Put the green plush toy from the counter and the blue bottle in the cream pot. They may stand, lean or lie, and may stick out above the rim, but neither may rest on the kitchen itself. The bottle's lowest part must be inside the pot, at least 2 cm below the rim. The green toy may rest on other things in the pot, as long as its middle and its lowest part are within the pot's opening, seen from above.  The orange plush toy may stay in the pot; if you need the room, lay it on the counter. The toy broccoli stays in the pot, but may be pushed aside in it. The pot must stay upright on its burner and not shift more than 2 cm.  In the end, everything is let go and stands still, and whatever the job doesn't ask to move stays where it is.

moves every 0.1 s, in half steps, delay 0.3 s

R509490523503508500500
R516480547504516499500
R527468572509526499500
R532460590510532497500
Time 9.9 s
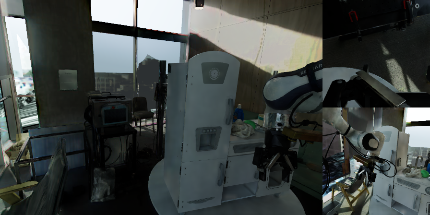C513 R592590368491595471403484480089e625486278

R534458599510536497500
R526468577506528498500
R526470577506528498500
R525468583506530498500
R529464592509534499500
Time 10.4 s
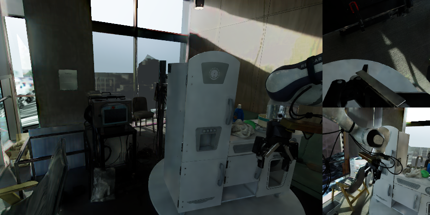C513 R596585379487597478401485493089e624486280

R523470577507528500500
R523468580507528500500
R522466583507532500500
R525462593508534501500
R520468576507528503500
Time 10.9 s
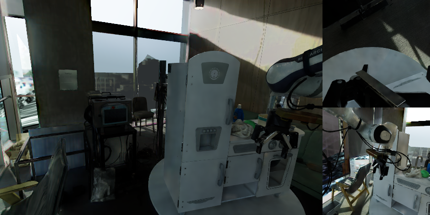C513 R601579391486598485401487508089e622485286

R523468580507530503500
R523466584508532501500
R526462595508534501500
R521468578507528503500
R522468583507528503500
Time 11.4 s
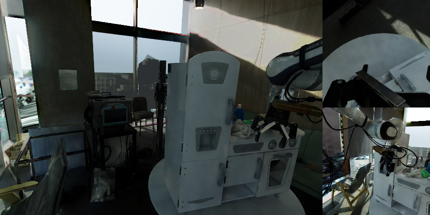C513 R606573404484598493404486523089e621484291

R524466586508532501500
R529462595510534500500
R521468578508528501500
R523468580507528503500
R524466586507532503500
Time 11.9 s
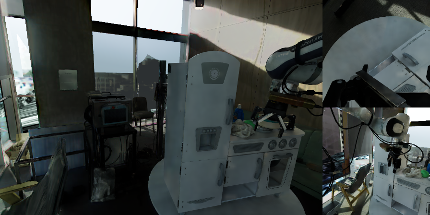C513 R610568417484599501409485538089e620484297

R529462595508534501500
R524468581507528503500
R523468584508528501500
R526466587508530501500
R530462597510534503500
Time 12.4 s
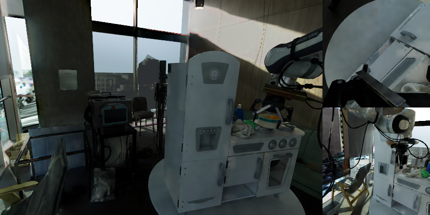C513 R615562430486599509416483552089e619485304

R524468579507528503500
R525468583508528501500
R527468589508530501500
R531464598511534502500
R526472582508528501500
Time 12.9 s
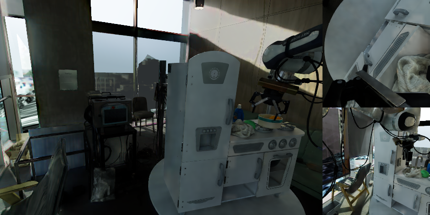C513 R620556442488598516425480563089e618487312

R527480586507528503500
R529486592507528503500
R533486604510530503500
R527490589508524501500
R528504591507522503500
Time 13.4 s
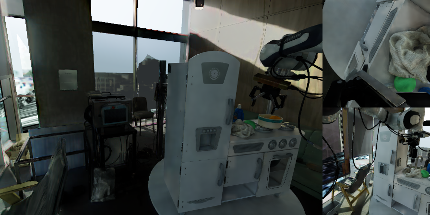C513 R624551455492597523436477574089e617489321

R529516592507522503500
R533522602507522503500
R528520583506518501500
R525530583506514501500
R522536575504512502500
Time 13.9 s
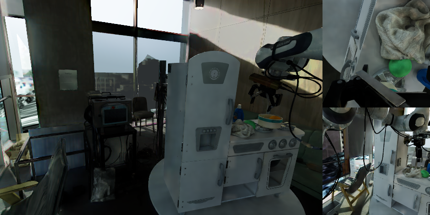C513 R629552469495596527446474580089e617494331

R520538572504510502500
R520536566504508502500
R517526554504508502500
R513520545504506502500
R510516537504506502500
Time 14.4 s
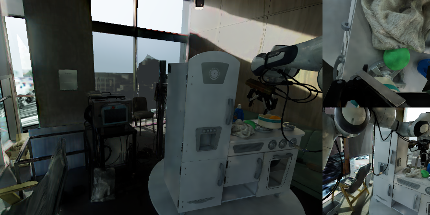C513 R634560481497596529452473583089e617502342

R509512533502504503500
R507512530503504505500
R507512527503504505500
R506512525
R506512525
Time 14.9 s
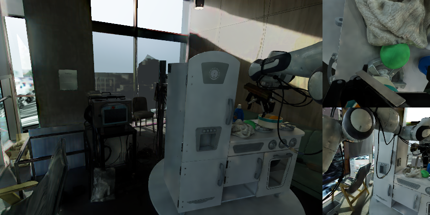C513 R635564486498596529453473584089e617506348

R505508524
R503504522
R503500518
R502498516
R499496513
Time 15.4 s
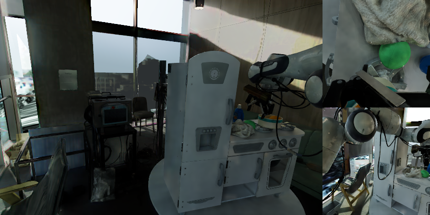C513 R636567488498596529454473584089e617508350

R501496512
R500498510
R500500507
R501502504
hold
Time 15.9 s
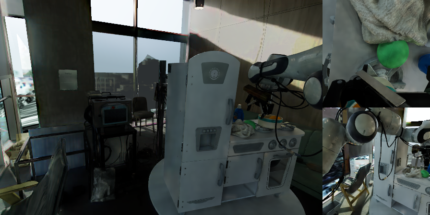C513 R636566489497595530454472584089e618509350

hold
hold
hold
hold
R493518500
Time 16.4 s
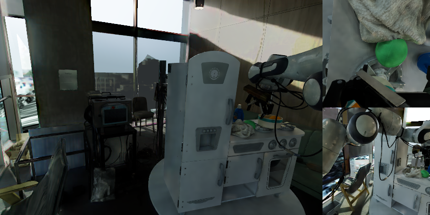C513 R636567490497595531455471584089e618510351

R488536501
R488536501
R490546500
R493546500
R493542500
R494534499
R494528499
R496524498
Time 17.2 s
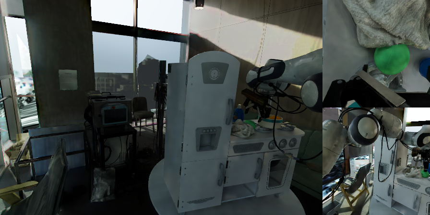C513 R635574492497595531454471584089e618511353

R496522498
R496522498
R496524498
R496524498
R495518496
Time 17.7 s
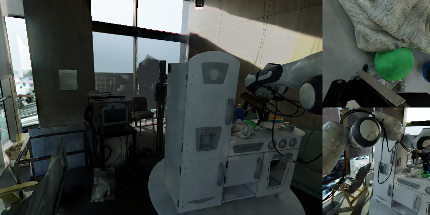C513 R635578493497595531455471584089e617513354

R497514495499498498460
R495508493499498498460
R497504492499498498460
R497502492499500498460
R497502492499500498460
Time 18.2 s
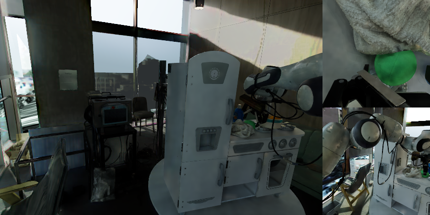C513 R635580494497595531455471584081e617514355

R497502492499500498460
R497502492499500498460
R498502494499500498462
R501500494499500498468
R503500493499500498468
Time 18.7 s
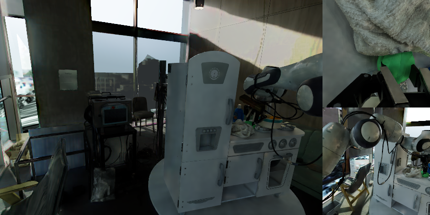C513 R634581493497595531455471584032e617514355

R503498493499500498468
R503498493
R503498493
R502500496
hold
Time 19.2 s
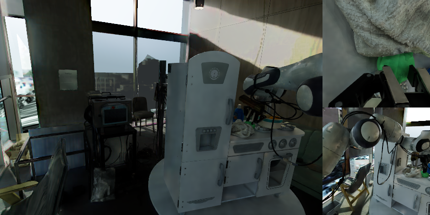C513 R634581493497595531454471584032e617513355

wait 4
R505476504502498499490
R510454507500496497490
R511426509503486493490
R513406508503478488490
R511398505503468483490
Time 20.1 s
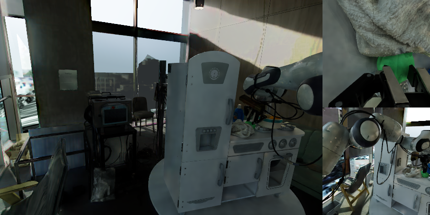C513 R634580493497595531454472584032e617513354

R510400500505462479490
R509406499504458478490
R508412497505456477490
R513424498504454475490
R520434498504454475490
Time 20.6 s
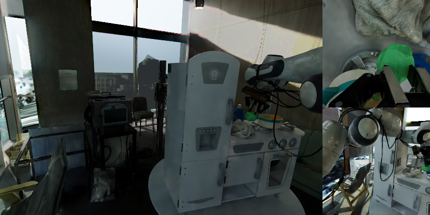C513 R636563494502593536437474573032e617510352

R538450502504452475490
R553464506505452477490
R574480511505454477490
R583490517508456477490
R566496517507466483490
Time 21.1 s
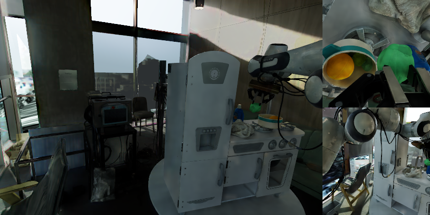C513 R641551493507591540416483552032e618508349

R556502517507470485490
R543504516506474488490
R537502518506474488490
R533502516506478491490
R528500515505482494490
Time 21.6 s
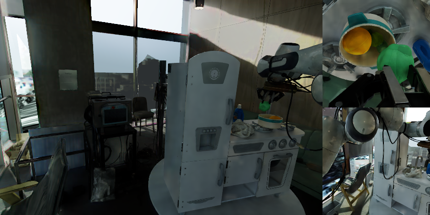C513 R654550494509589544406493533032e622507349

R523500515505486497490
R520500515505486497490
R519500516505486497490
R519502516505486497490
R520502518506488498490
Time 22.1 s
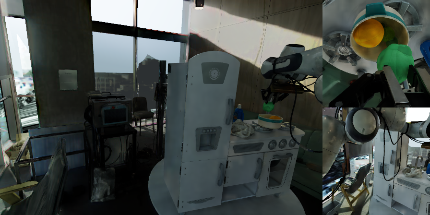C513 R659550494510588546403498524032e624507349

R517502517504490499490
R512502516506492501490
R504502517504494502490
R502502516505496504490
R500502517505496504490
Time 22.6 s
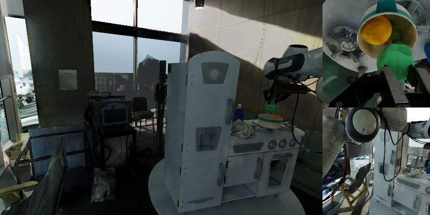C513 R662550494510587547402502518031e625508349

R502500516505496504490
R502502513
R503500510
R501498509
R500496507
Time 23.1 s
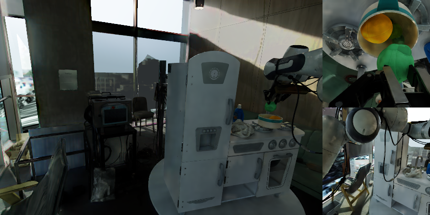C513 R662550495509587549401501517031e625508349

R497496507
R498496504
hold
hold
hold
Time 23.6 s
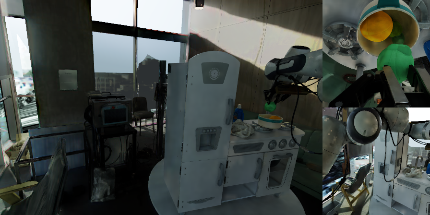C513 R663550496508586550401500516031e626508349

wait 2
R506516508
R510530520
R510528520
R512534523
R510532525
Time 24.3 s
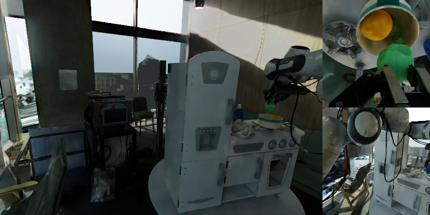C513 R663551497508586550401500516031e626510350

R510528525
R508522521
R507518517
R504516512
R501514509
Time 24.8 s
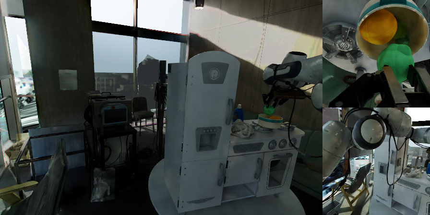C513 R665558501508587549401500517031e627514354

R501514509
R500516507502500499490
R502514506
R501510504502500499537
R501504504502500499537
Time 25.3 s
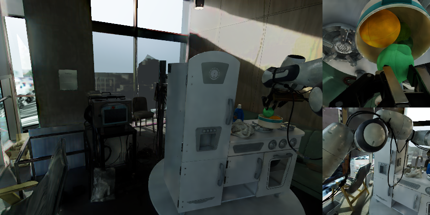C513 R665561502508587548401500517031e628516356

R501500504502500499537
R500498503502500499528
R500500503502500499519
R500500503502500499510
hold
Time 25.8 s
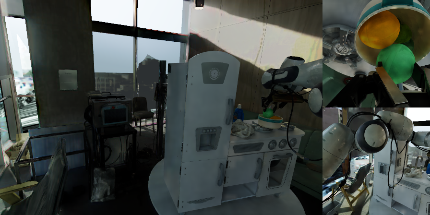C513 R665563502508587548401500517053e628516356

hold
hold
hold
hold
hold
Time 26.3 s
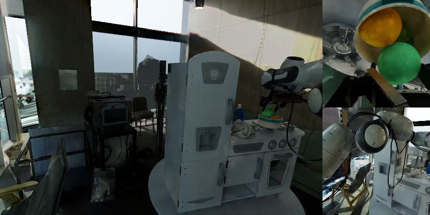C513 R665562503508587549401500517068e628516356

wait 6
R493478487503498500500
R487454478507496500500
R453434482517488500500
R422420487524482500500
R404442503526478501500
R398472516524478503500
R405500529524480503500
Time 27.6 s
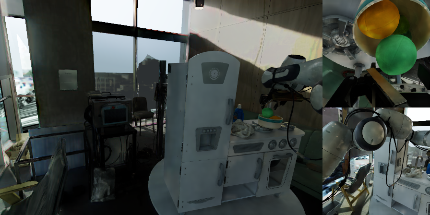C513 R662555504508582556401501513068e626513354

R437512523517486503500
R444516528517488503500
R450510530517488503500
R450506536518488502500
R452506536516490501500
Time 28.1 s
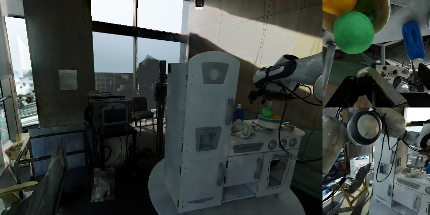C513 R645552509501573568400500501068e623509350

R465506530511492502500
R473506527510494503500
R479502525510494503500
R480500524510494503500
R485500523508494501500
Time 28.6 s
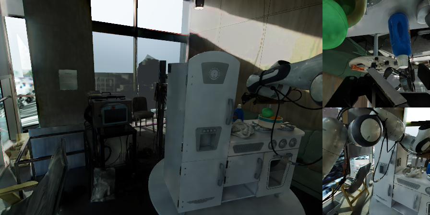C513 R637554514497567574400501495068e622510351

R486500522507496503500
R489500523507496503500
R489498523508496504500
R491498521507496503500
R496498518505498504500
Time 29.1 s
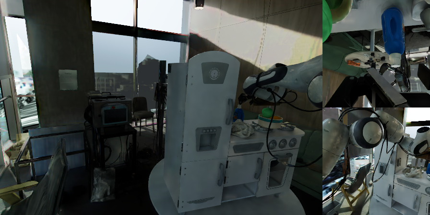C513 R633554516495564576400501492068e622511353

R502496516
R505496514
R505494514
R505494514
R505494514
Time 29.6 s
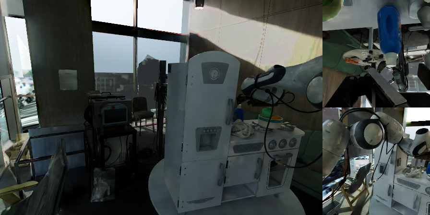C513 R631555517494563578400502491068e621512353

R507496513
R504500509
R502502506
hold
hold
R498500497
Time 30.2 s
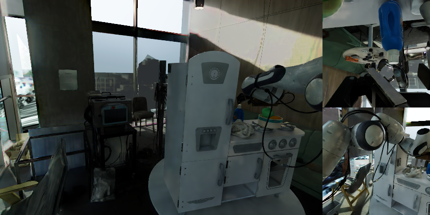C513 R632554519493561579400500491068e622513354

R499500496
R499500496
R499500496
R498500494
R499500496
R499500496
R499498496
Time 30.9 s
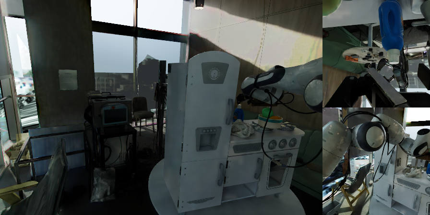C513 R632554520493561579400500491068e622514355

R499498496
R499498496
R499508508
R499518523
R497524534
R499528543
R499530547
R499526543
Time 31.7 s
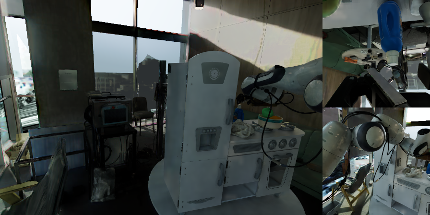C513 R632555520492562578400500490068e622515355

R499522540
R498518536
R497516534
R496514532
R496516532
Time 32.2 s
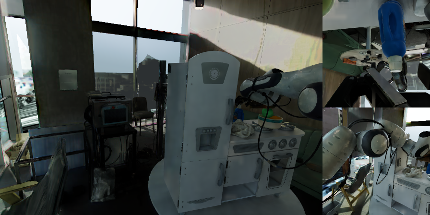C513 R632559525491562578401499490068e622521360

R495514528
R497512524
R497510520
R499508516
R498506514
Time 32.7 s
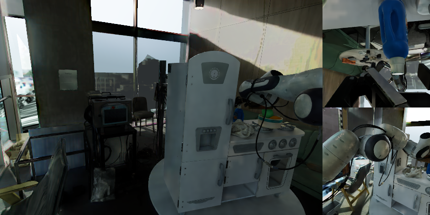C513 R631561528491562578401499489068e622525362

R498508511
R500508510
R500506507
R501504504
R504500502
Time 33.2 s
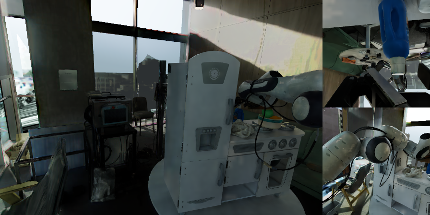C513 R631561529491562578401500489068e622526363

R503498500
R504496499
hold
hold
hold
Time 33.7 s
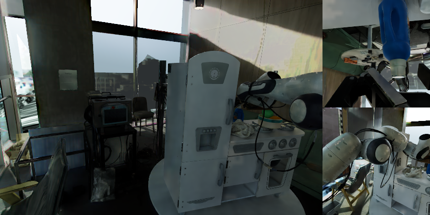C513 R631562530493562578400500491068e622528364

hold
R499500498500500500460
R499500498500500500460
R499500498500500500460
R499500498500500500460
R499500498500500500460
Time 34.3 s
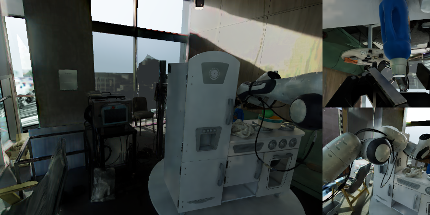C513 R631562530493562578400500491055e622528364

R499500498500500500464
R499500498500500500474
R499500498500500500477
R499500498500500500477
R499500498500500500477
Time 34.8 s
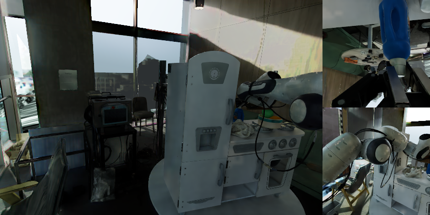C513 R631562530493562578400500491023e622527364

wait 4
R500478493
R498454487
R498416477
R498386467
R507374448496496501490
R518372433493496500490
R536402420493494500490
R550434412493492500490
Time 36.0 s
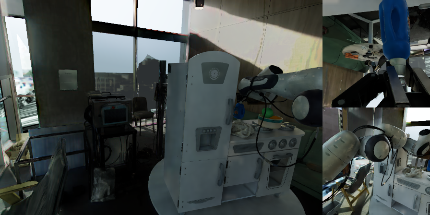C513 R631547528493559580400501491023e622522361

R554462410491490501490
R553490408491486501490
R550502408494482502490
R547510407494482502490
R547512410496482501490
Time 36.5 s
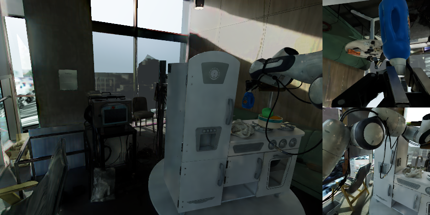C513 R639532518493560580400501491023e624511352

R541510417497484500490
R533506425498484501490
R523504437498484501490
R514502451498486501490
R510500459498488501490
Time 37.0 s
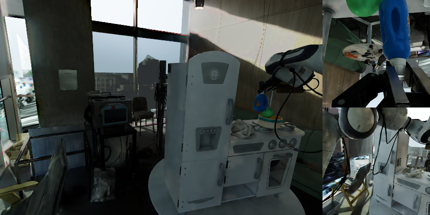C513 R651533505489561578401501486023e628502342

R506498467500488503490
R503498470501488502490
R505496472501488502490
R504494475501488502490
R505492477501490502490
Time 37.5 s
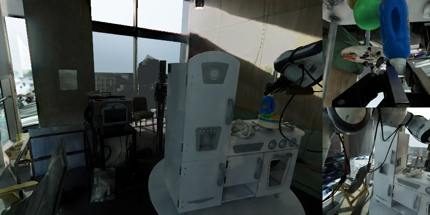C513 R656535498487562577401501483023e629498336

R504492478502490503490
R500492483502490503490
R497490485502490503490
R493490490502490503490
R493488493502490503490
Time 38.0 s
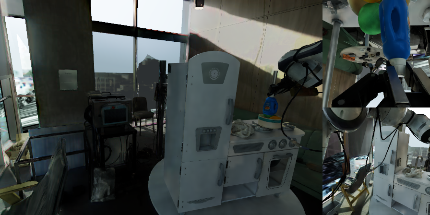C513 R658536494486562577402501481023e629497334

R491488494501490502490
R493488493501492502490
R497488495501492502490
R499490498
R500494500
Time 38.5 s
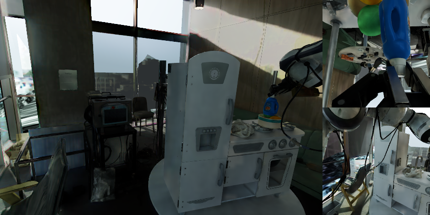C513 R658536494485562577402500480023e629497333

R501498504
R499500506
R500500507
R500500507
R502500506
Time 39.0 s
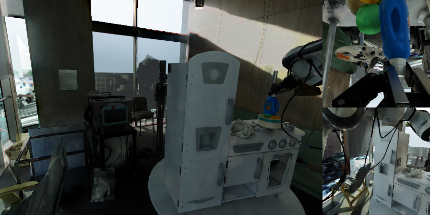C513 R657534492482562576403500477023e630496332

R502502506
R502502506
R502502506
R502502506
R501502504
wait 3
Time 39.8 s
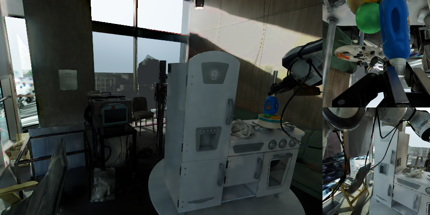C513 R658534493482562576403500477023e630497333

hold
R502516503
R503532508
R503544508
R504550509
R505550507
R505548504
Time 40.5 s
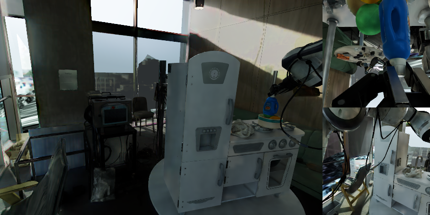C513 R658537494481563576403499477023e630497334

R504534499505504497490
R505532497505504497490
R504530495505504497490
R505530494
R504526492
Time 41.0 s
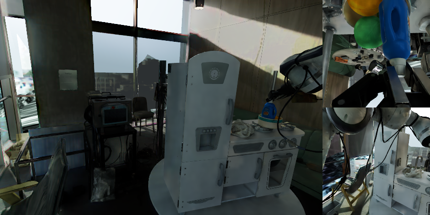C513 R658545495480563575403498476023e631499336

R504528492
R504528492
R504532492
R504534492
R504532492
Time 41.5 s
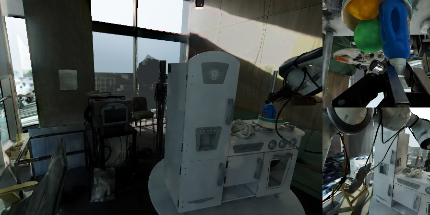C513 R658547495481562576403499476023e631499337

R504526492
R504520492
R504518492
R504514492
R504512492
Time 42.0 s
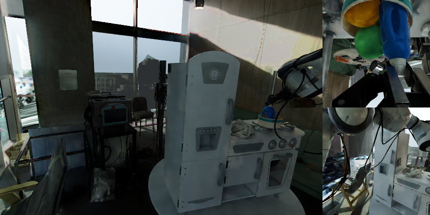C513 R658550495481562576403499477023e631499337

R504506492
R505502494
R504496495
R501492494
R498490497
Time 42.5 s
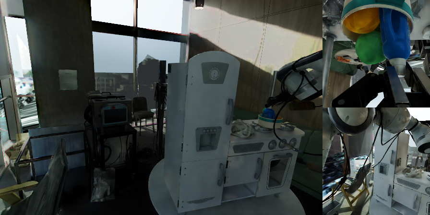C513 R658553495482562577403500477023e631499337

R498490497
R496492498
R497496500
hold
hold
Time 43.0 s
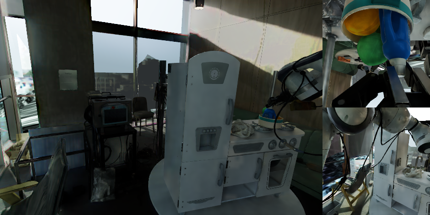C513 R659552495483562577403500478023e631499337

hold
hold
R498502501498500501539
R498502501498500501539
R498500501498500501539
R498500501498500501530
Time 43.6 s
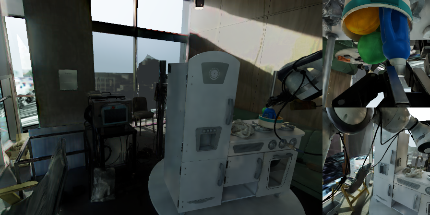C513 R658552494483561577403500478023e631499336

R498502501498500501521
R498500501498500501512
hold
hold
hold
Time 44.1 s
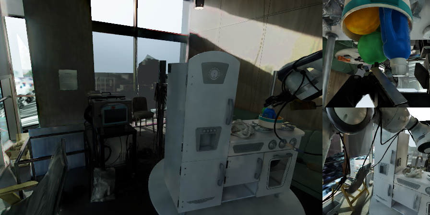C513 R658552494483561577403500478061e631499336

hold
hold
hold
hold
hold
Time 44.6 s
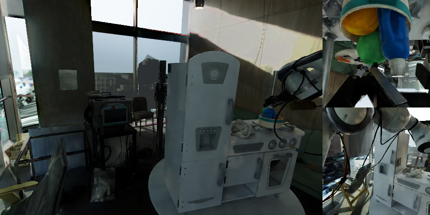C513 R658552494482562577403499478062e631499336

R507484485496500498500
R510470469490500497500
R515446442485500496500
R517424421481500494500
R516422420482500496500
R511428423482500496500
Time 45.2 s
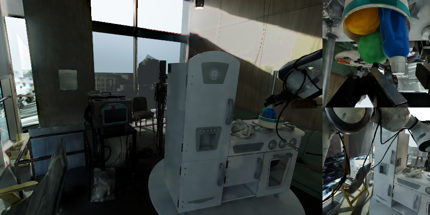C513 R659549492482565574403500477062e630497334

R503458449489500498500
R497484472493500497500
R496504491
R496516498
R496516501
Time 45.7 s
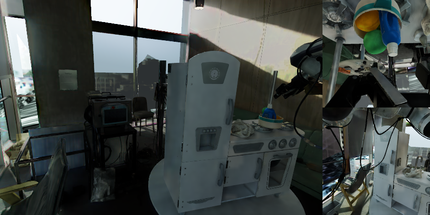C513 R662536480484571568403500477062e628493327

R497512500
R498508501
R500504503
hold
hold
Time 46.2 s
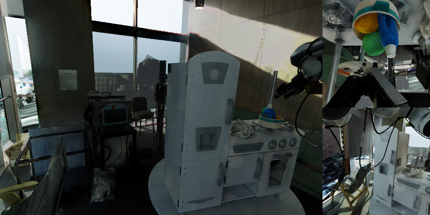C513 R661537480484573567403500477062e628493326

hold
R502498503
R502498503
R502498503
hold
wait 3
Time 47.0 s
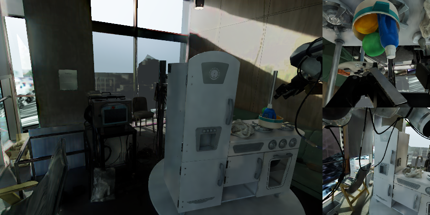C513 R662537480484572567403500477062e628493326

hold
hold
hold
hold
hold
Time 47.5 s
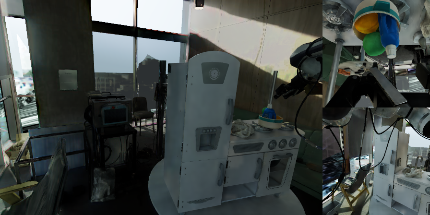C513 R662537480484572567403500477062e628493326

hold
hold
hold
hold
hold
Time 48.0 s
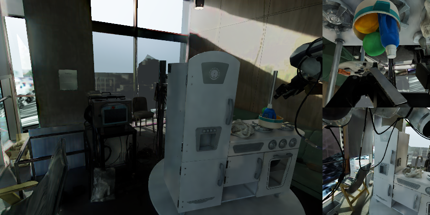C513 R662537480484572567403500477062e628493326

done
